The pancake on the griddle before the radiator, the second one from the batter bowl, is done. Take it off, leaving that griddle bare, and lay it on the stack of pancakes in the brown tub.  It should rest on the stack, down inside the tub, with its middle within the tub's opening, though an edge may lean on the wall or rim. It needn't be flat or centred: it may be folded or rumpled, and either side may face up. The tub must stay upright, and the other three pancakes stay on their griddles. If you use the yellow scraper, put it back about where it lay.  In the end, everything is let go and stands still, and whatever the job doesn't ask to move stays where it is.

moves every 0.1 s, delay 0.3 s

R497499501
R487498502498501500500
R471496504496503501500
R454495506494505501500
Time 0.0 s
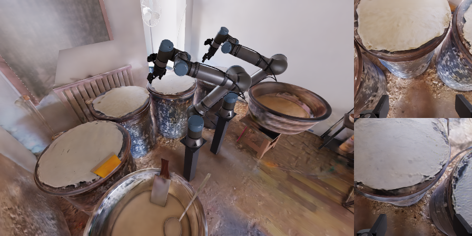C542 R568628595468588535572498570088 L455626486465587534570500572088

R438496508493506501500
R424499508491507501500
R411504507490508501500
R400511504489509501500
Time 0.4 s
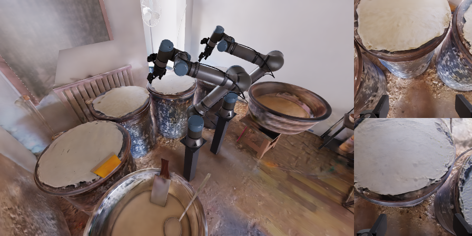C542 R557627597469590532574502567088 L455626486465587534570500572088

R390520501489510500500
R383531496488511499500
R379542491488512498500
R379553484488512498500
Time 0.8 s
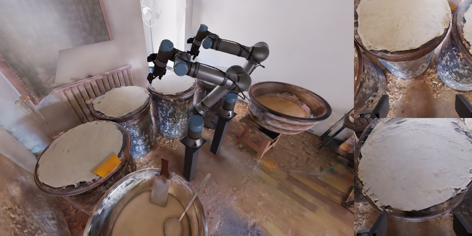C542 R525629599471593523581511558088 L455626486465587534570500572088

R381563478488513497500
R387572472489513496500
R395578467490512495500
R406582464491511495500
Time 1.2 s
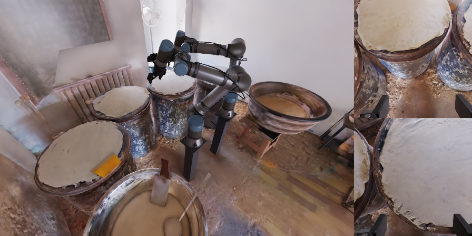C542 R482645595475596513589517543088 L455626486465587534570500572088

R418582462492511496500
R430580463493510496500
R444573465495509496500
R456562470496507496500
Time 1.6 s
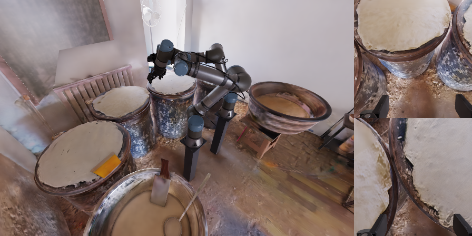C542 R445672584482598504595516527088 L455626486465587534570500572088

R470547477497506497500
R482529485498503498500
R492513493
R497504497
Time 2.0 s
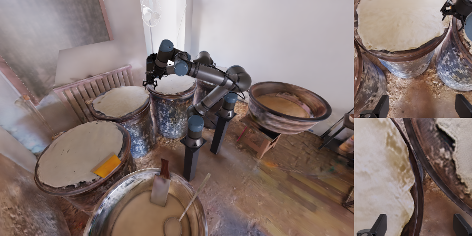C542 R426697572487599500598513516088 L455626486465587534570500572088

hold
hold
hold
R500505500499500500495
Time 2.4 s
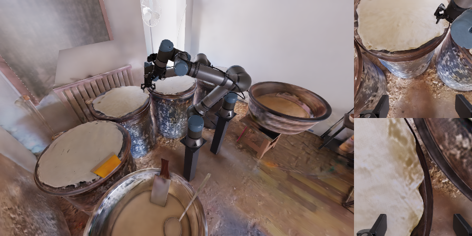C542 R422702570488599499598512514088 L455626486465587534570500572088

R500509500499500500495
R500511500500500500495
R501511501500500500494
R501510501500500500494
R501510500500500500494
R501507501
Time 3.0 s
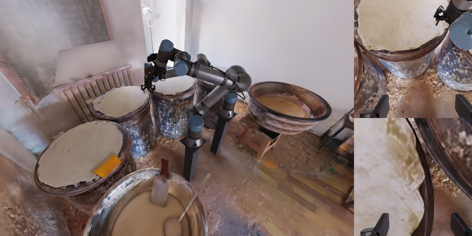C542 R422704569488599498598512514083 L455626486465587534570500572088

R501506501500500500495
R500506500500500500495
R501507500500500500495
R501506501
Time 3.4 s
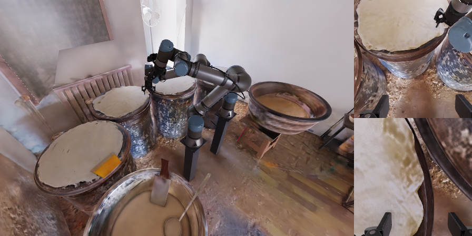C542 R422707569488599498598512514077 L455626486465587534570500572088

R501505500500500500494
R500505500500500500494
R500505500500500500494
R500503500500500500460
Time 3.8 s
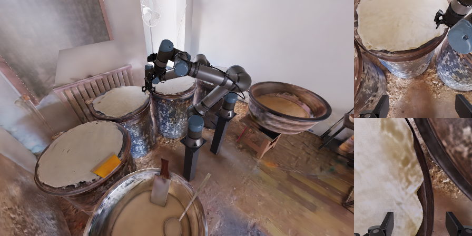C542 R423709569488599498598512514072 L455626486465587534570500572088

R501502500500500500460
R501501500500500500460
R501501500500500500460
R500499500500500500464
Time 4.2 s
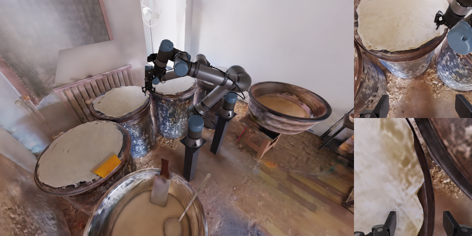C542 R422710569488599498598512514058 L455626486465587534570500572088

R500499500500500500475
R500500500500500499488
R500499500500500500488
R500500501500500500488
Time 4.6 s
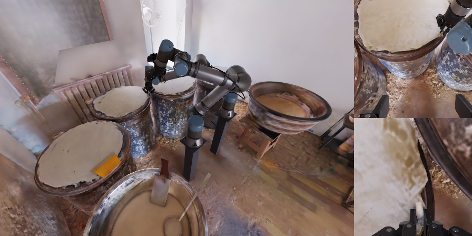C542 R423710569488599498598512514012 L455626486465587534570500572088

R500501500
hold
hold
hold
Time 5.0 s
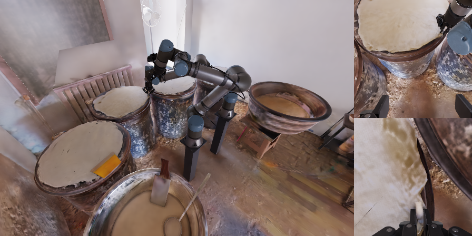C542 R423710569488599498598512514012 L455626486465587534570500572088

R500494500
R500488500
R500489500
R499493501
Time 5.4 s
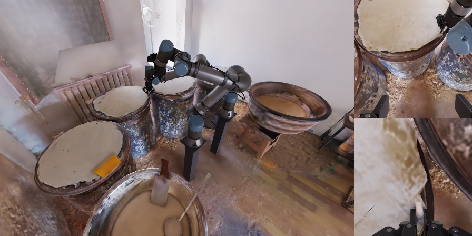C542 R423710569488599498598512514012 L455626486465587534570500572088

R500498501
R500498500
hold
hold
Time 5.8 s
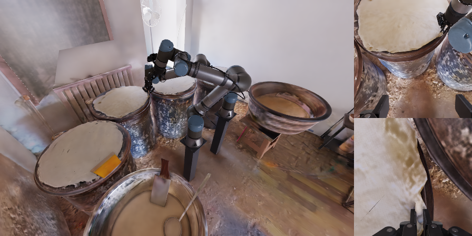C542 R423708569488599498598512514011 L455626486465587534570500572088

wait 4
R500494500
R500488500
R500483500
R499483500
R499483500500500501490
R499483500
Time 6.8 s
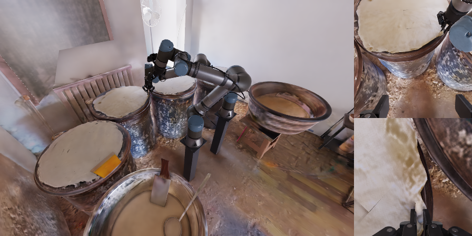C542 R423705569488599498598512514011 L455626486465587534570500572088

R499482500
R499483500499500501490
R499483500
R500483501500500502490
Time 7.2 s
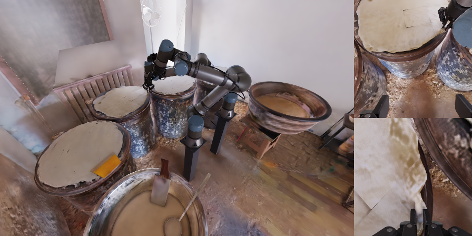C542 R423699569487599498598513514011 L455626486465587534570500572088

R500483501
R500483501500500502490
R500484500
R500483499
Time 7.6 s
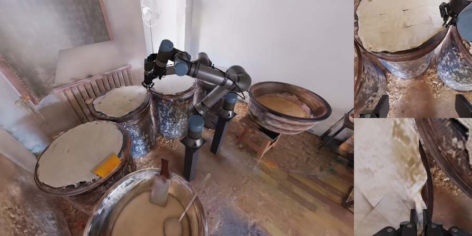C542 R423692570485599498598515514011 L455626486465587534570500572088

R500482500500501502490
R499483500
R499483500
R500484500500500501490
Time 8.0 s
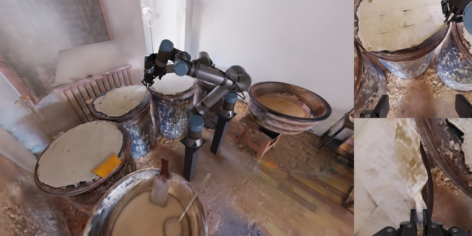C542 R423688569485599497598516514011 L455626486465587534570500572088

R500483500
R500482500499500502490
R500484500499500502490
R500484500
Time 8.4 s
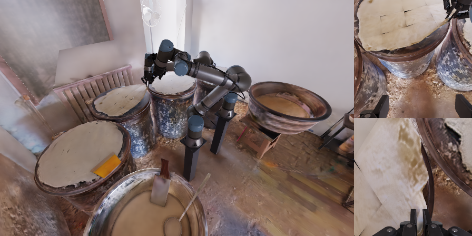C542 R423682569483598498598518513011 L455626486465587534570500572088

R500484500500500502490
R500483500
R500483500500500502490
R500483501500500502490
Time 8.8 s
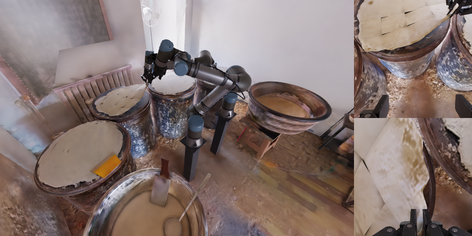C542 R423676569480598497597520513011 L455626486465587534570500572088

R500483501500500503490
R500483501
R499483500500500503490
R500483500
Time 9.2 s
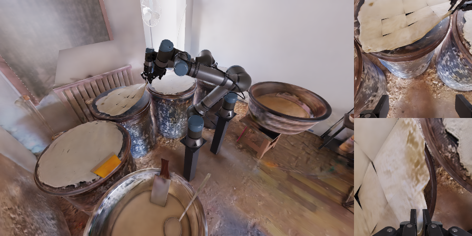C542 R423670569478598497597522513011 L455626486465587534570500572088

R500482500499500503490
R500483500
R500483501499501502490
R500483501500501502490
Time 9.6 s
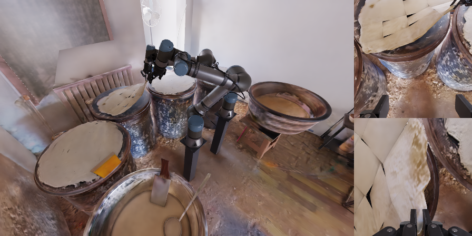C542 R423665569475597497596525513011 L455626486465587534570500572088

R500484501
R500482500500500503490
R500483500
R500484500500500503490
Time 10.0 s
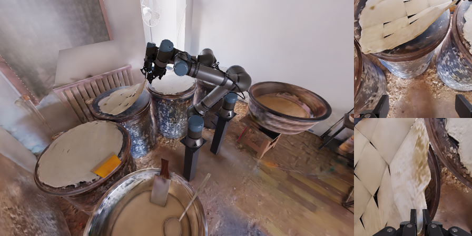C542 R423658569473596496595528512011 L455626486465587534570500572088

R500484501
R500483500499500503490
R500483500
R500483500499500503490
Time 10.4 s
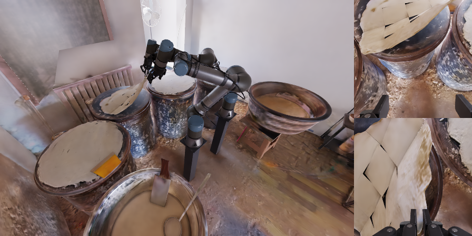C542 R423653569470595496595530512011 L455626486465587534570500572088

R500483501500500503490
R500484501500501503490
R500483501500501503490
R500483500
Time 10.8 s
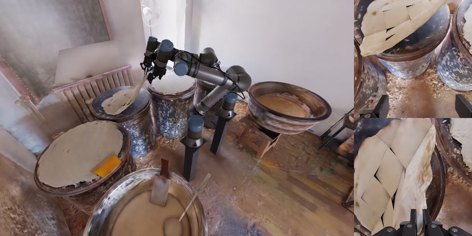C542 R423647569467594496594533512011 L455626486465587534570500572088

R500483500500500503490
R500483500
R500484500499500503490
R501483501499500503490
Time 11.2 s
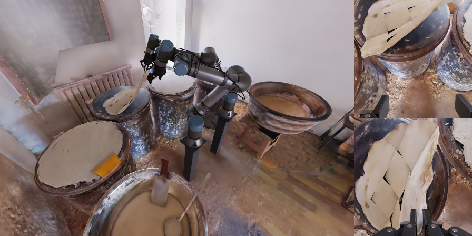C542 R423641569464593496593536511011 L455626486465587534570500572088

R501484501499500503490
R501483501500500503490
R500483500500500503490
R500483500
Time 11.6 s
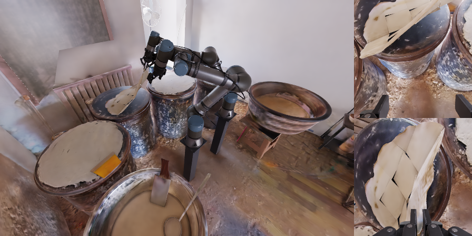C542 R423636569461592495591539511011 L455626486465587534570500572088

R500482500500501503490
R500483501499501503490
R500485501499501503490
R500483500499500503490
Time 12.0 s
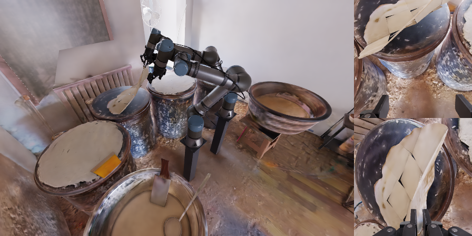C542 R423630569458591495590542511011 L455626486465587534570500572088

R501483500500500503490
R501482500500500503490
R501482501500500503490
R500482501499500503490
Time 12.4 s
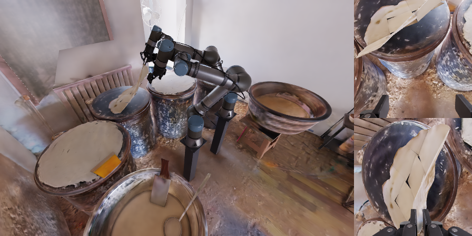C542 R423624569454589495588546510011 L455626486465587534570500572088

R501483500499500503490
R500483500499501504490
R501483500500501503490
R501483500500501504490
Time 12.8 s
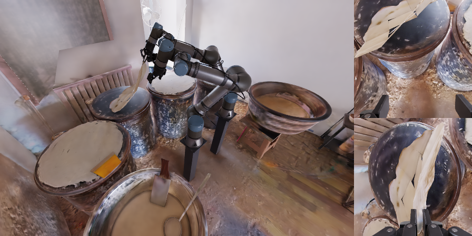C542 R423618570452587494587549510011 L455626486465587534570500572088

R501483500
R500484500500500503490
R500483500499500503490
R500486501499500503490
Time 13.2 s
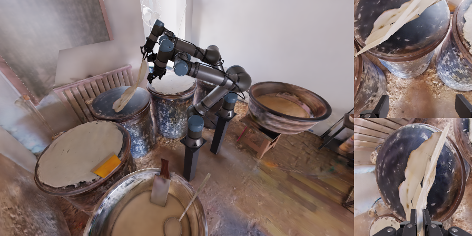C542 R424612569448585494585552509011 L455626486465587534570500572088

R501483501499500504490
R501482501500500504490
R501483500500500504490
R501483500500501503490
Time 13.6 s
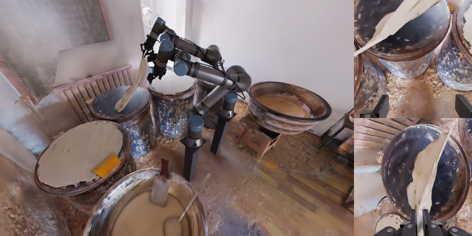C542 R424607569445583494583556509011 L455626486465587534570500572088

R501482500499501503490
R501482501499501503490
R501483500499500504490
R501484501500500504490
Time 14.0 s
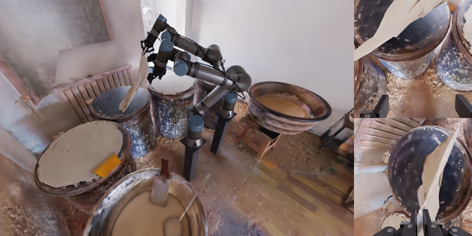C542 R424600570441580494580559508011 L455626486465587534570500572088

R501483500500500504490
R501483501500500503490
R501487500
R501494501
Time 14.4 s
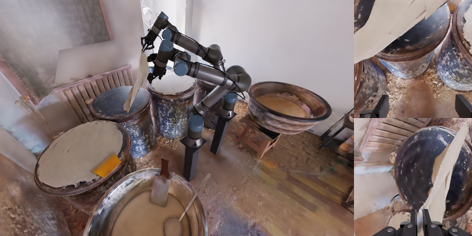C542 R425595570438578493578563508011 L455626486465587534570500572088

hold
hold
hold
hold
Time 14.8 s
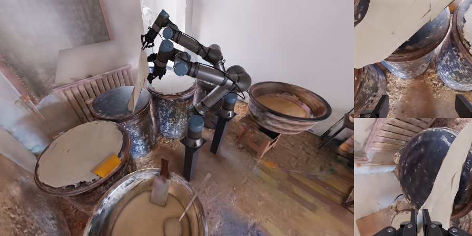C542 R425591570436577493576564508010 L455626486465587534570500572088

hold
hold
hold
hold
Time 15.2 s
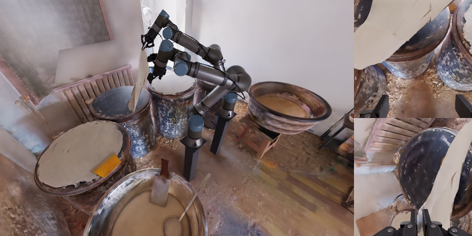C542 R425592570436577493576564508010 L455626486465587534570500572088

hold
hold
hold
hold
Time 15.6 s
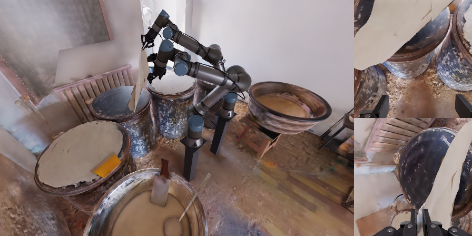C542 R425592570436577493576564508010 L455626486465587534570500572088

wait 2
R500494499500501502490
R500488499499501504490
R500483499499502505490
R501483498500502505490
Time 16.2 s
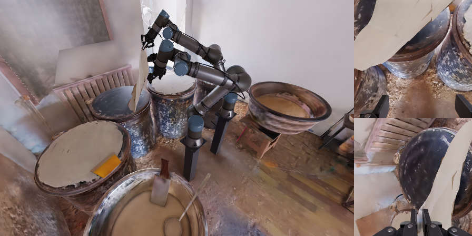C542 R425591570436576493576565508010 L455626486465587534570500572088

R502484499500502504490
R502483498500501505490
R501484498500501505490
R502483499500502505490
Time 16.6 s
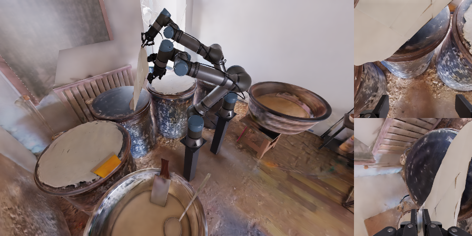C542 R425586570431573495572569506010 L455626486465587534570500572088

R503484499500502505490
R503483498499502505490
R503483498500501505490
R503483498500501504490
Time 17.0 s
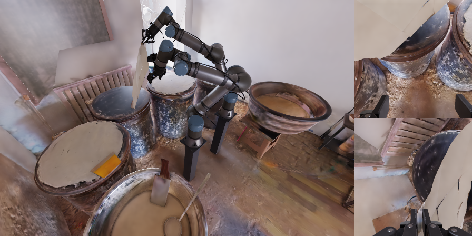C542 R426580570427568496568573505010 L455626486465587534570500572088

R503484499500501504490
R504484499500502505490
R505484499500502505490
R505484498500502505490
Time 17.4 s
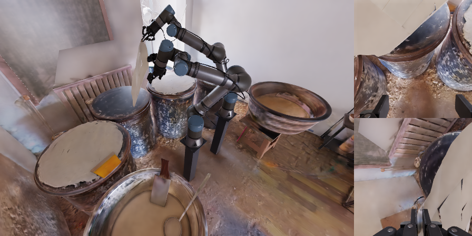C542 R427574569423564497564577504010 L455626486465587534570500572088

R505484498499501505490
R505485498499501505490
R506485499500501505490
R507484500500502505490
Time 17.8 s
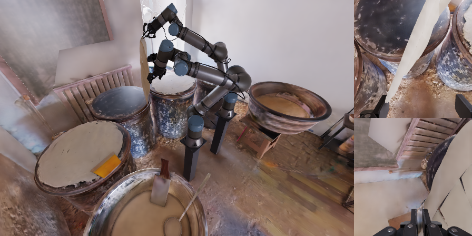C542 R428569569419559499559581502010 L455626486465587534570500572088

R507485500500502505490
R507485499500502505490
R507485499500501505490
R508485499500501505490
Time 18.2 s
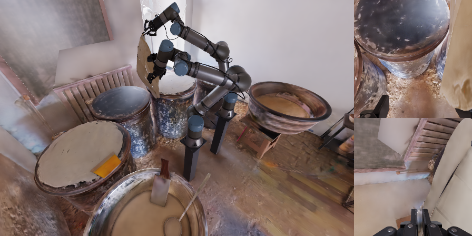C542 R431563569416554500554584501010 L455626486465587534570500572088

R508486500499501505490
R509486501499502504490
R509486501500502504490
R509486500500502505490
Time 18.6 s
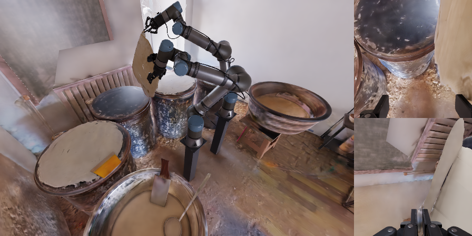C542 R434557569412548501548588500010 L455626486465587534570500572088

R509487499500501505490
R510487500499502505490
R510487500500502505490
R511487501500502505491
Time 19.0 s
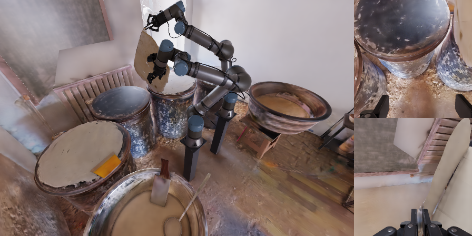C542 R437552569409542503542591499010 L455626486465587534570500572088

R510488499500501505491
R511488500500501505491
R507493500500501503491
R504496500
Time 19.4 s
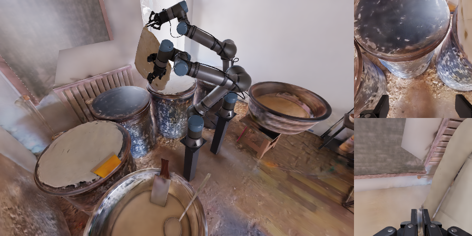C542 R440548570407537505537593498010 L455626486465587534570500572088

hold
hold
hold
hold
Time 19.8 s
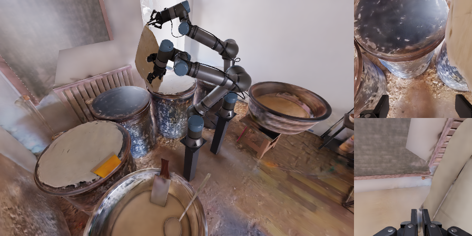C542 R442546570406534506534594498010 L455626486465587534570500572088

hold
hold
hold
hold
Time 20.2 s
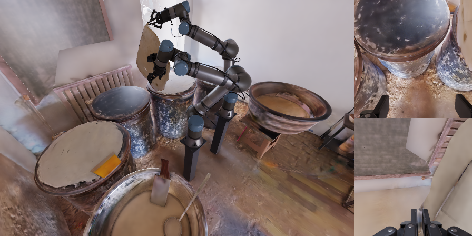C542 R442546570406534506534594498010 L455626486465587534570500572088

hold
hold
hold
hold
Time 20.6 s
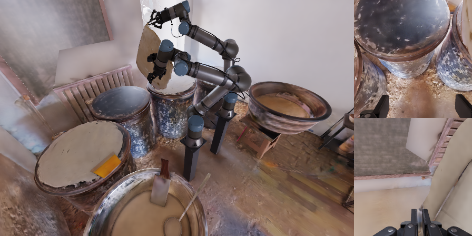C542 R442546570406534506534594498010 L455626486465587534570500572088

hold
hold
hold
hold
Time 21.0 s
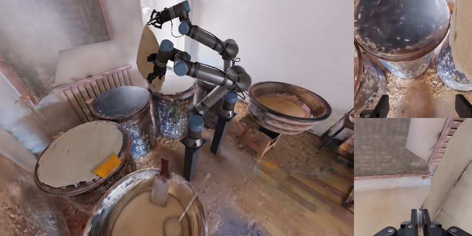C542 R442546570406534506534594498010 L455626486465587534570500572088

hold
hold
hold
hold
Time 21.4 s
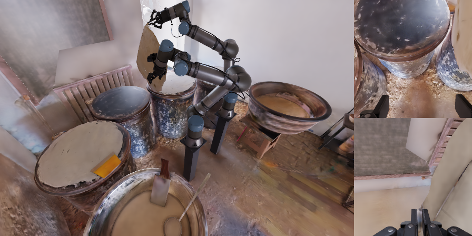C542 R442546570406534506534594498010 L455626486465587534570500572088

hold
hold
hold
hold
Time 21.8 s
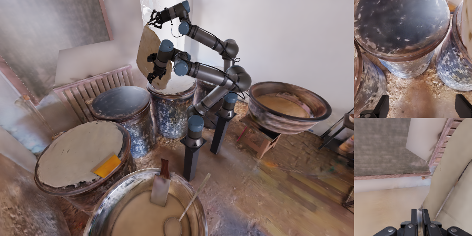C542 R442546570406534506534594498009 L455626486465587534570500572088

hold
hold
hold
hold
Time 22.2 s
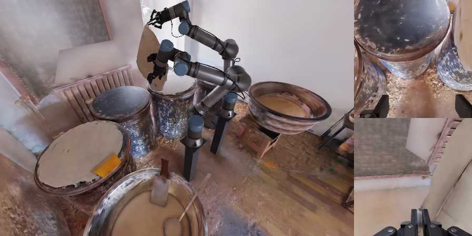C542 R442546570406534506534594498009 L455626486465587534570500572088

hold
hold
hold
hold
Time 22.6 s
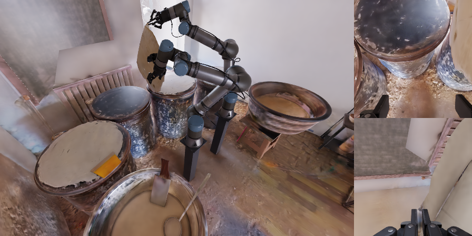C542 R442546570406534506534594498009 L455626486465587534570500572088

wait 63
R504500511500502500492
R515501540499509499492
R536502583499519499492
R563502623498530498492
R551501590499522499491
R571501604499527498492
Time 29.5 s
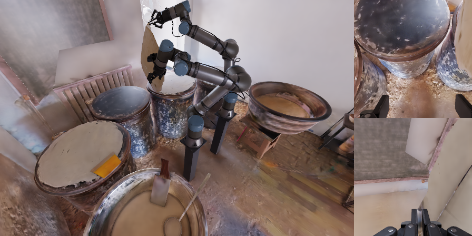C542 R445546578407535511534594495009 L455626486465587534570500572088

R601503621499534498492
R593502611499531499492
R613501605499533499492
R643501606499539499492
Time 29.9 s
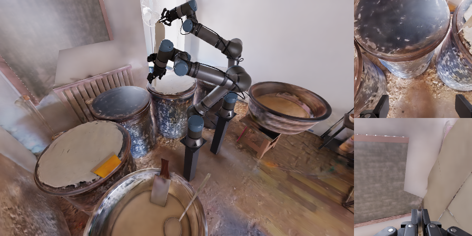C542 R467547615416537540533593483009 L455626486465587534570500572088

R632501595499535499491
R645499577500536500492
R665500564501538500492
R650500556500535499492
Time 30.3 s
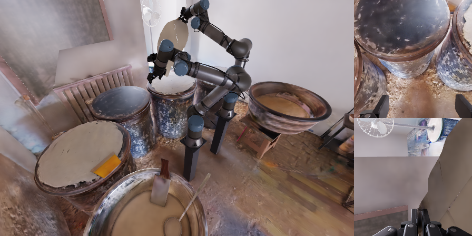C542 R513547656444539573523592469009 L455626486465587534570500572088

R646498533501533499492
R650498519501534499492
R636499516501530500492
R617498500501526500492
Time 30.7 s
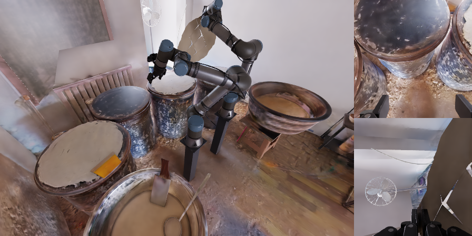C542 R565547678480539590508592462009 L455626486465587534570500572088

R606499492501524500492
R624498486501528499492
R577498487501517499492
R534499493500507500492
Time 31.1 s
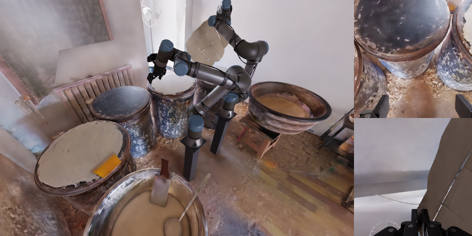C542 R617546681517537591493593464009 L455626486465587534570500572088

R509500498
hold
hold
hold
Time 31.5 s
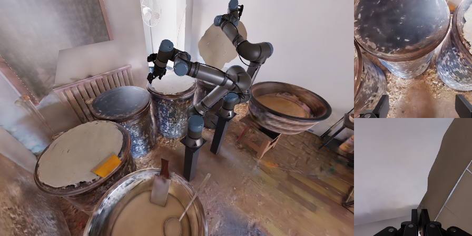C542 R636546678530536588488593465009 L455626486465587534570500572088

hold
R508500500500502500492
R528500501500507500492
R558500501500514500492
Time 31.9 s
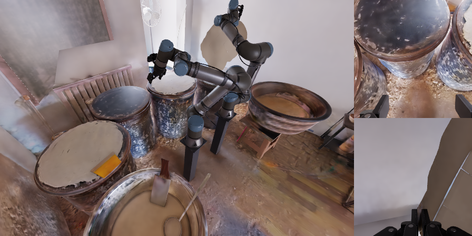C542 R636546678530537588488593465009 L455626486465587534570500572088

R589500499499521501492
R617500491499526501492
R640501479499531501492
R658502462499536501492
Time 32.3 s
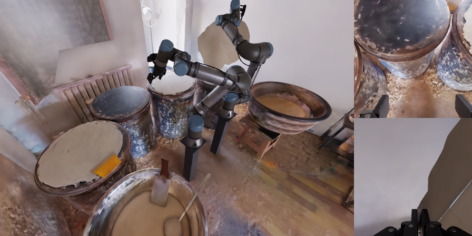C542 R648546678539537584484593467009 L455626486465587534570500572088

R606501471499525501492
R612501457500526501492
R626501437500530500492
R614501441500528500492
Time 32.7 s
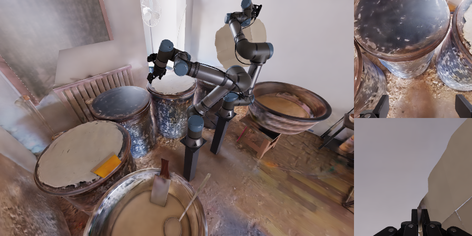C542 R697546670568538563472592474009 L455626486465587534570500572088

R609502429499528500492
R614503409500531500492
R603502416500528500492
R590502408500527499492
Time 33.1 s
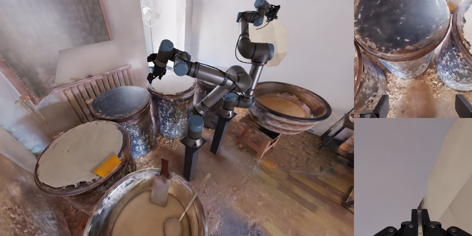C542 R737546651584539537464592485009 L455626486465587534570500572088

R588502393500528499492
R580502401500526499492
R564503403500524500492
R556503397499524500492
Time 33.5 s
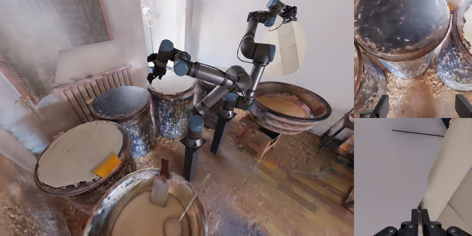C542 R772547619592538506462592498009 L455626486465587534570500572088

R551503406499521499492
R537502418499518499492
R530502425500516499492
R533502410500519499492
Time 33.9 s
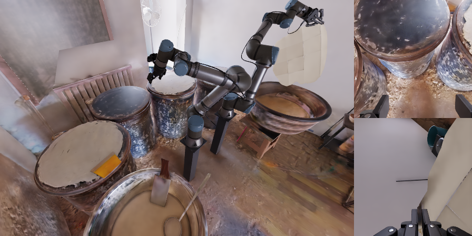C542 R798548580589538476464593510009 L455626486465587534570500572088

R518502445500511499492
R507501476500505500492
R502500494
hold
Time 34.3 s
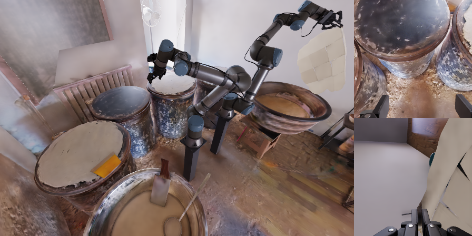C542 R809549552583536458467593516009 L455626486465587534570500572088

hold
hold
hold
hold
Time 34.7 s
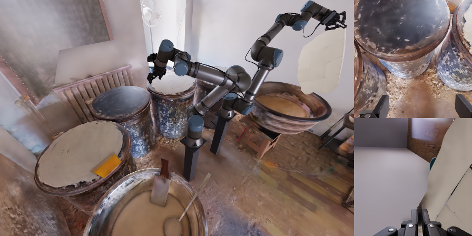C542 R810549548582537456468593517009 L455626486465587534570500572088

hold
hold
hold
hold
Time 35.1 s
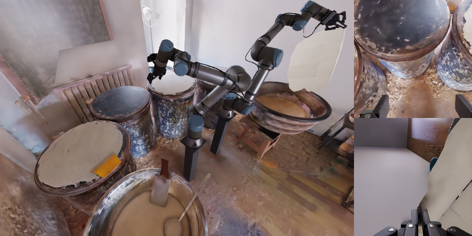C542 R810549548582537456468593517009 L455626486465587534570500572088

hold
hold
hold
hold
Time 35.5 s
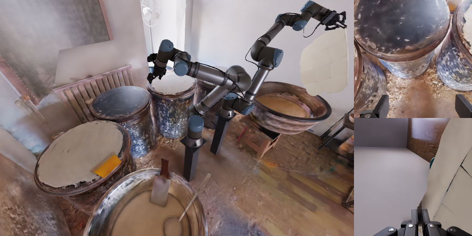C542 R810549548582537456468593517009 L455626486465587534570500572088

hold
hold
hold
hold
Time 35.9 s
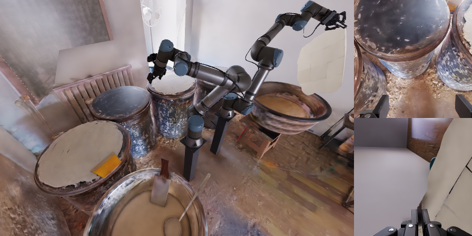C542 R810549548582537456468593517009 L455626486465587534570500572088

hold
hold
hold
hold
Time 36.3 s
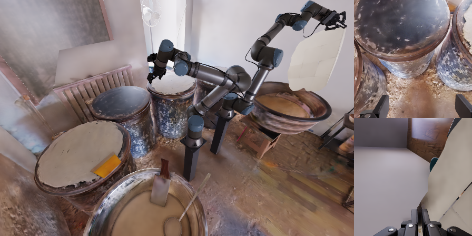C542 R810549548582537456468593517009 L455626486465587534570500572088

hold
hold
hold
hold
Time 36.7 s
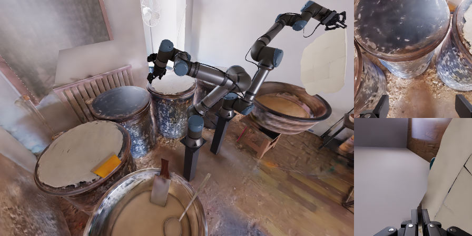C542 R810549548582537456468593517009 L455626486465587534570500572088

hold
hold
hold
hold
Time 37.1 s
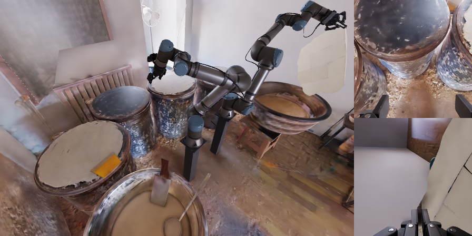C542 R810549548582537456468593517009 L455626486465587534570500572088

hold
hold
hold
hold
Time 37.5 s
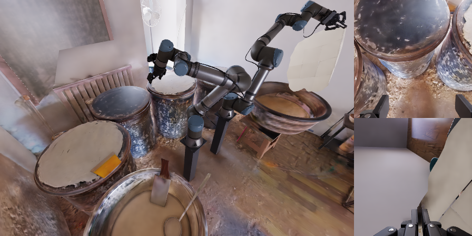C542 R810549548582537456468593517009 L455626486465587534570500572087

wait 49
R504506502500499501492
R515523507501497506492
R530547512503494512492
R542568515505491518492
R545581515508490520492
R542585514509490522492
R534581511510491520492
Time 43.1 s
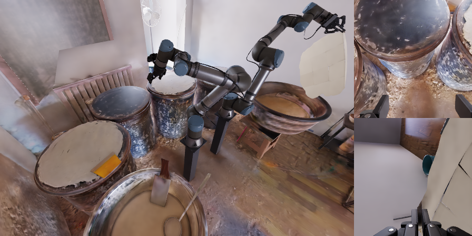C542 R817559551580545460459589518009 L455626486465587534570500572087

R526566508508493517492
R515544504506496511492
R507519502502498505492
R501505500
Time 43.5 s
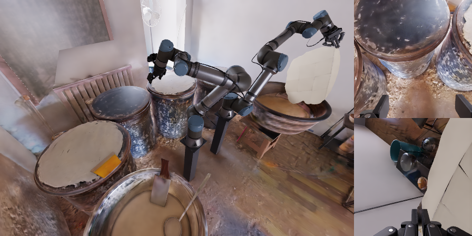C542 R832591556568570477433572521009 L455626486465587534570500572087

hold
hold
hold
hold
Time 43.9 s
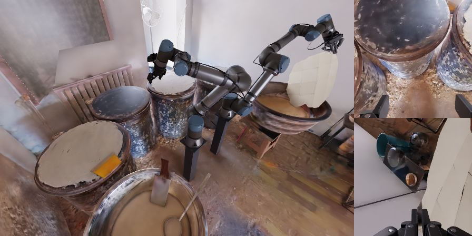C542 R834596556565573480430568521009 L455626486465587534570500572087

hold
hold
hold
hold
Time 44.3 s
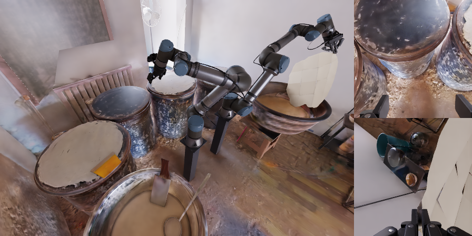C542 R833596556565573480430568521009 L455626486465587534570500572087

R495501500501499501492
R482502498501497504492
R462505496502494509492
R443509492502492513492
R430514490502491515492
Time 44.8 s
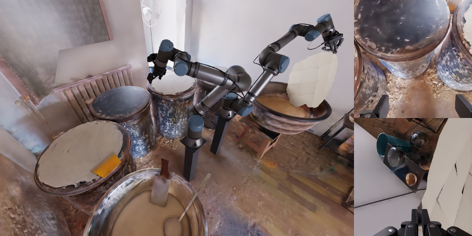C542 R832596557565574481429568521009 L455626486465587534570500572087

R423518488503490515492
R425519487503491514492
R435517489503492512492
R456512492502495508492
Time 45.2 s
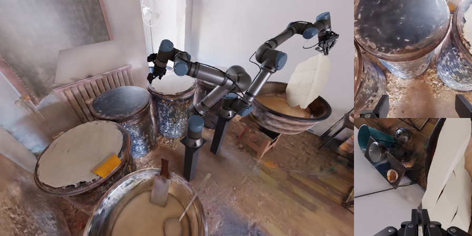C542 R812600554554583489418555514009 L455626486465587534570500572087

R480506496501498504492
R495503498
hold
hold
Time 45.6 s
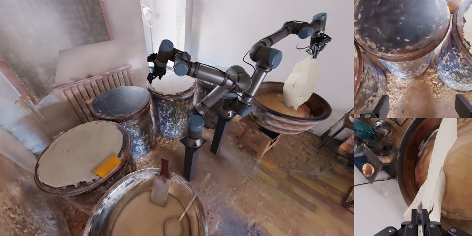C542 R791605551544590496411544508009 L455626486465587534570500572087

hold
hold
hold
hold
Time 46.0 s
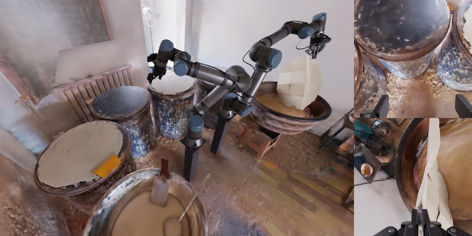C542 R791605551543590496410543508009 L455626486465587534570500572087

hold
hold
hold
hold
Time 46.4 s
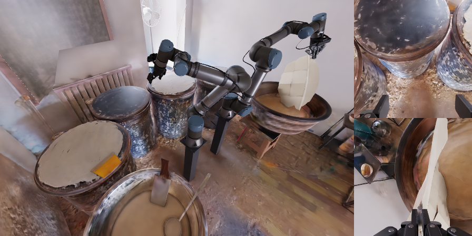C542 R791605551543590496410543509009 L455626486465587534570500572087

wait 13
R493506501499497502492
R474524503496490508492
R446547505493480516492
R418565506492472523492
R400574502492467527492
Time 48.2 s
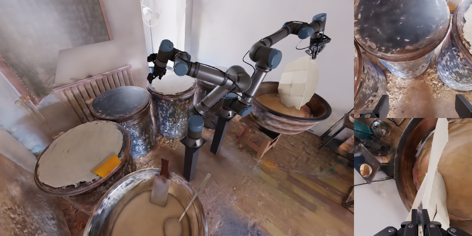C542 R788609551540591496409540505009 L455626486465587534570500572087

R391575497494466528492
R395568492496469526492
R410555491498475521492
R440535493499483514492
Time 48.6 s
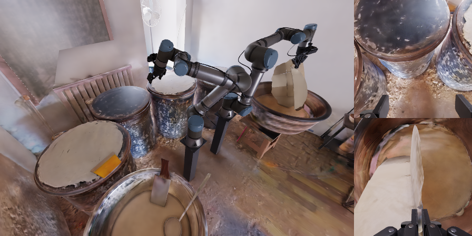C542 R756634552511599496406509467009 L455626486465587534570500572087

R472515497500492506492
R493503500
hold
hold
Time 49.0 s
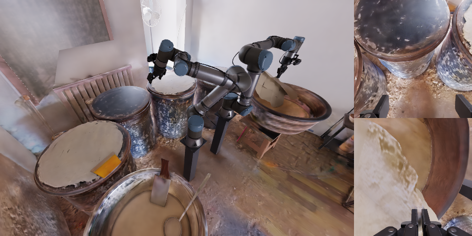C542 R732649549492600494416491446009 L455626486465587534570500572087

hold
hold
hold
hold
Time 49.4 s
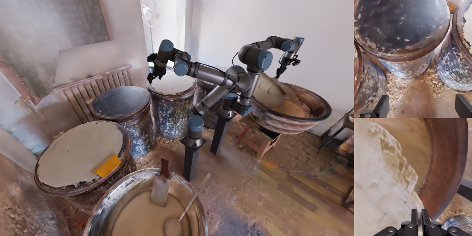C542 R731649549492600495417490445009 L455626486465587534570500572087

hold
hold
hold
R504509493499499501492
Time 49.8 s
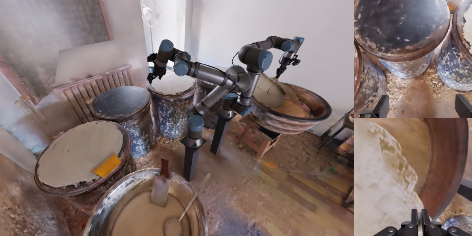C542 R731649549492600495417490445009 L455626486465587534570500572087

R512531476498496502492
R519560452497493503492
R519582431496490504492
R512588422496489505492
R503578428496490505492
R498553449498493504492
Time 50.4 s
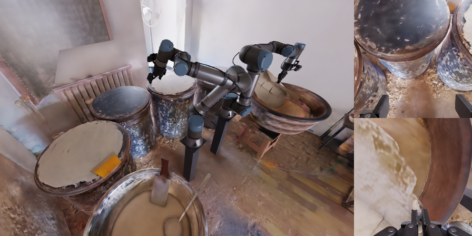C542 R735662539490599492421487441009 L455626486465587534570500572087

R497525475499497502492
R500507493
hold
hold
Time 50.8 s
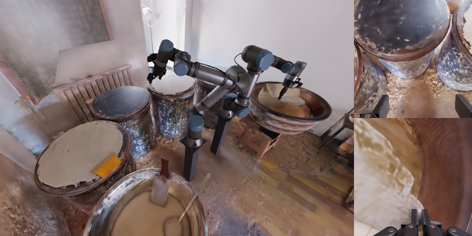C542 R736687516486598487428481433009 L455626486465587534570500572087

hold
hold
hold
hold
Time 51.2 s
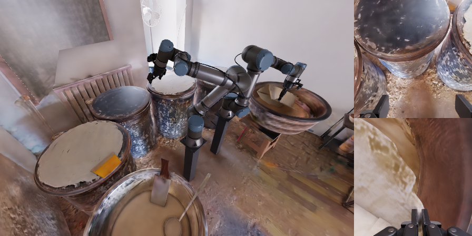C542 R736688516486598487429481433009 L455626486465587534570500572087

hold
hold
hold
hold
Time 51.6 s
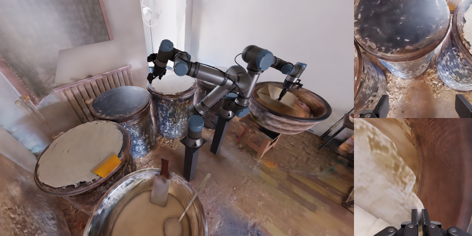C542 R736688516486598487429480433009 L455626486465587534570500572087

hold
hold
hold
hold
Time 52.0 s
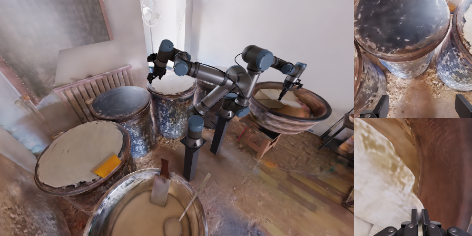C542 R736688515486598487429481433009 L455626486465587534570500572087

hold
hold
R500502505
R501505510
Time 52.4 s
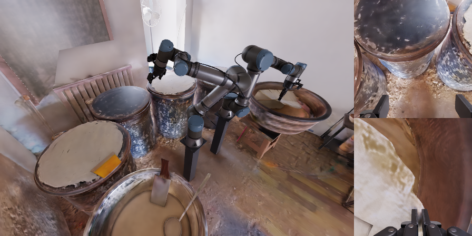C542 R736688515486598487429481433009 L455626486465587534570500572087

R502508515501499499492
R501509515
R501509515
R502509515
R502510514501499499492
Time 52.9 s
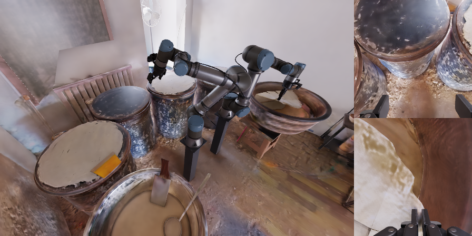C542 R737689519486598487429481433009 L455626486465587534570500572087

R502510514
R502510513
R503510514501499500492
R504511513
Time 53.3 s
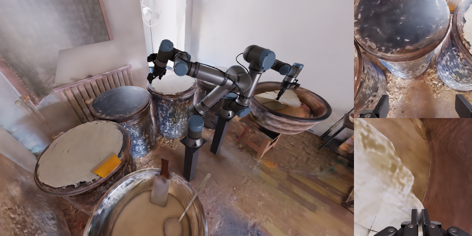C542 R738692524488598488429483432009 L455626486465587534570500572087

R504511513501499499492
R504512511
R504512511501499499492
R505513509
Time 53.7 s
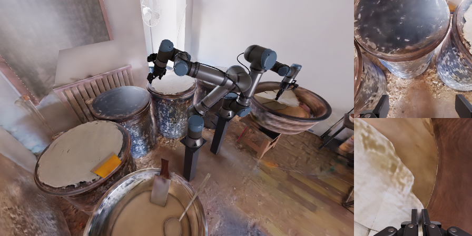C542 R740696528488599489429484431009 L455626486465587534570500572087

R506513509
R506514507501499499492
R507514506
R508514504
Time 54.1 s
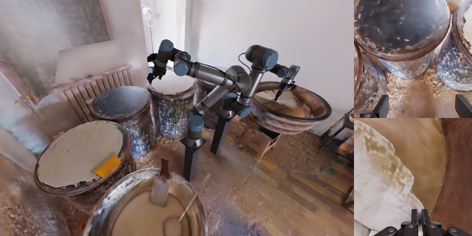C542 R742700531489599490430485430009 L455626486465587534570500572087

R508514502501499499492
R509514500
R508514498
R508514496501499500492
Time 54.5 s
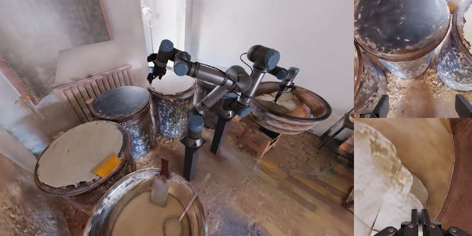C542 R745705533491599491430487430009 L455626486465587534570500572087

R508512496
R509512494502499499492
R508512494
R509512492
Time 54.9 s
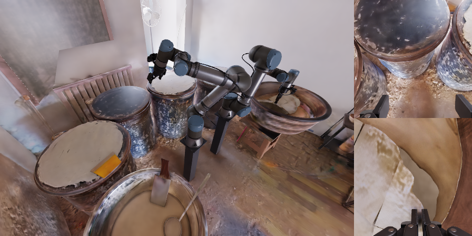C542 R747709532492599492431488429009 L455626486465587534570500572087

R507512492501499500492
R508511490
R508510490501499499492
R507510490
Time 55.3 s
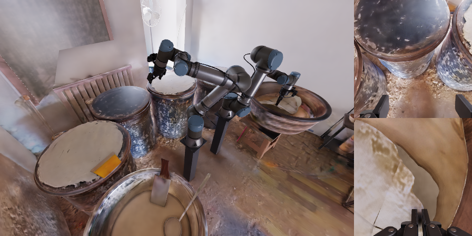C542 R751714530493599493431490428009 L455626486465587534570500572087

R508509490501499498492
R507509489
R507509488
R506510488501499500492
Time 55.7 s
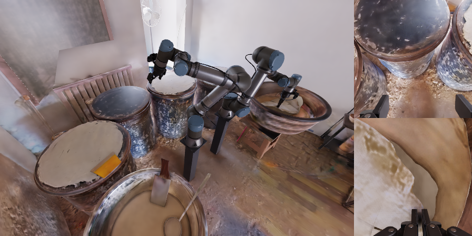C542 R753717526494600494431491428009 L455626486465587534570500572087

R507509488
R507508488
R507507488501500499492
R507507488
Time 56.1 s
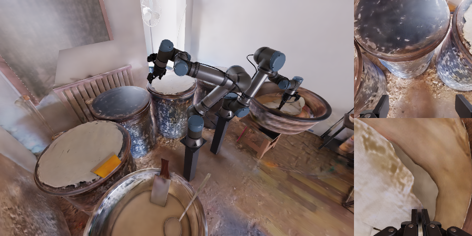C542 R756720522495600495432493427009 L455626486465587534570500572087

R507508488501499499492
R506509488
R507507487501499499492
R507507487
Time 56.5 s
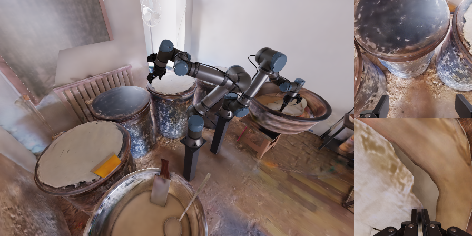C542 R759723518496600496432494427009 L455626486465587534570500572087

R506506487501499499492
R504505492
R504504493
R504504493501500499492
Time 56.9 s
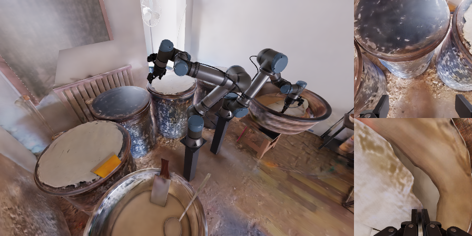C542 R761726513497600497433496426009 L455626486465587534570500572087

R504504492
R503504492
R502505493501499500492
R504504493
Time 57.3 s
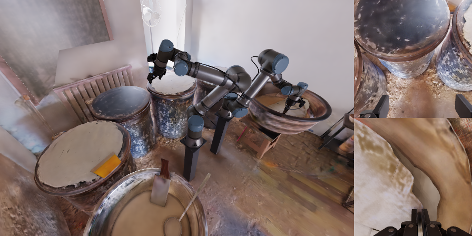C542 R763727510498600497433497426009 L455626486465587534570500572087

R503503494
R503502495
R502502495
R503502495
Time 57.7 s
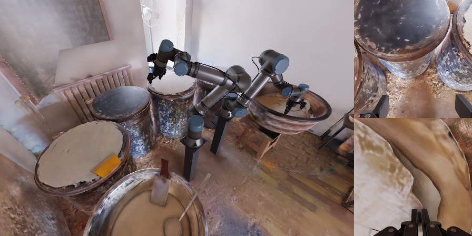C542 R764729507498600498434498425009 L455626486465587534570500572087

R502503495
R502502496500499499492
R501502497
R501501498
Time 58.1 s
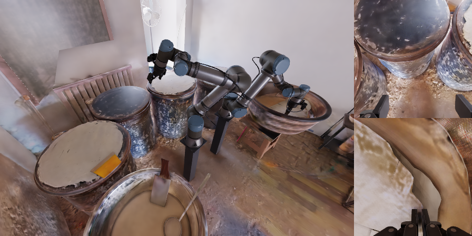C542 R765729505498600499434498425009 L455626486465587534570500572087

R500501497
R500502497
R501502497
R501501498
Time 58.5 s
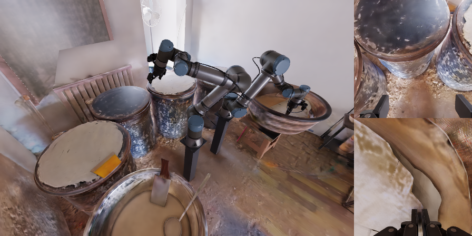C542 R765730505499600499434499425009 L455626486465587534570500572087

R502501498
R501501497
R501501497501500500492
R501501497
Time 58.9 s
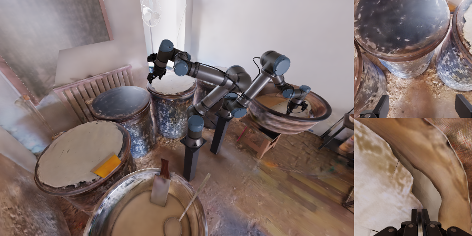C542 R766730504499600499434498425009 L455626486465587534570500572087

R501501498
R501501498
R501501498
R501501498
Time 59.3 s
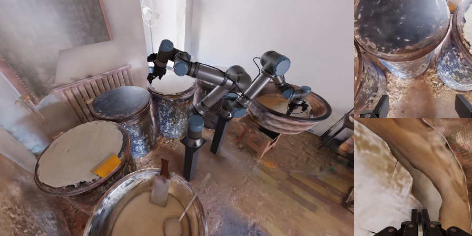C542 R766731503499600499434499425009 L455626486465587534570500572087

hold
hold
hold
hold
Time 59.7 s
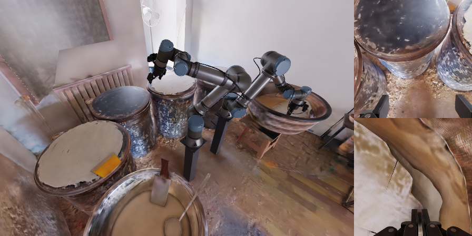C542 R766731502499600499434499425009 L455626486465587534570500572087

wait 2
R500500500500500499532
R500500500500500499532
R499500500500500500532
R499500500500500500522
R500499500500500500510
hold
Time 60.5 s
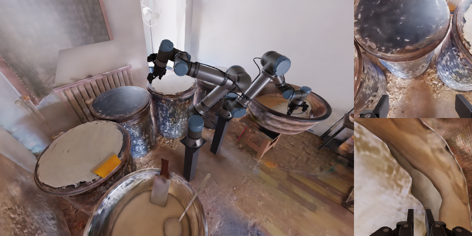C542 R766731502500600499434500425024 L455626486465587534570500572087

hold
hold
hold
hold
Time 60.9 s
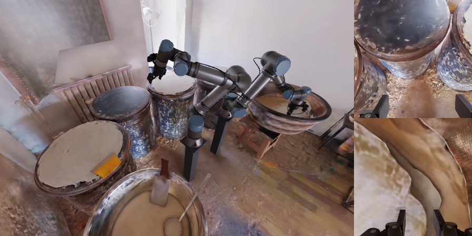C542 R766731502500600499434499425041 L455626486465587534570500572087

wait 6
R502494501
R506476504
R510451507
R512427509
R508412510
R502406509
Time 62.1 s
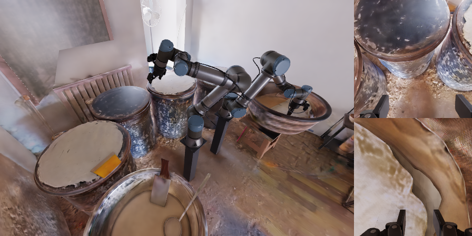C542 R767726502500600499434499425041 L455626486465587534570500572087

R496411509
R493425506
R493451504
R495477502
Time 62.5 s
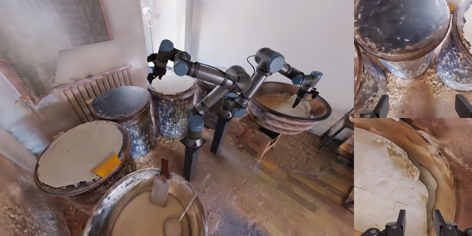C542 R770695505500600499434500425041 L455626486465587534570500572087

R498495501
hold
hold
hold
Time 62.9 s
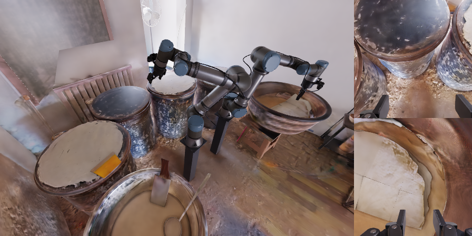C542 R768679507500600499434500425041 L455626486465587534570500572087

hold
hold
hold
hold
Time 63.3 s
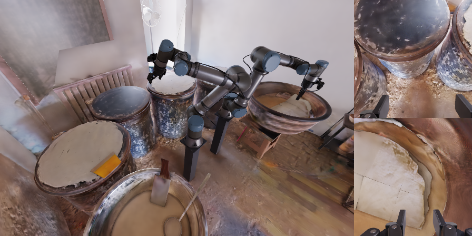C542 R768679507500600499434500425041 L455626486465587534570500572087

hold
hold
hold
hold
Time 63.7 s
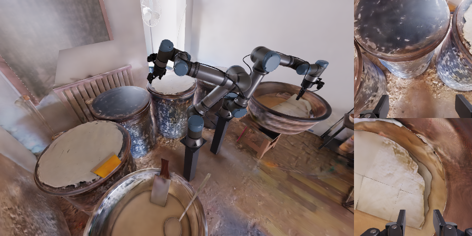C542 R768679507500600499434500425041 L455626486465587534570500572087

hold
hold
hold
hold
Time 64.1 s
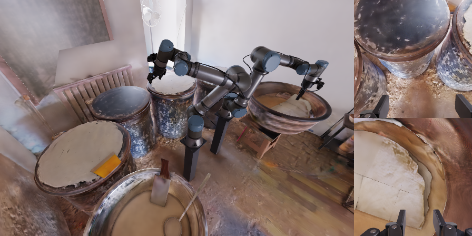C542 R768679507500600499434500425041 L455626486465587534570500572087

done
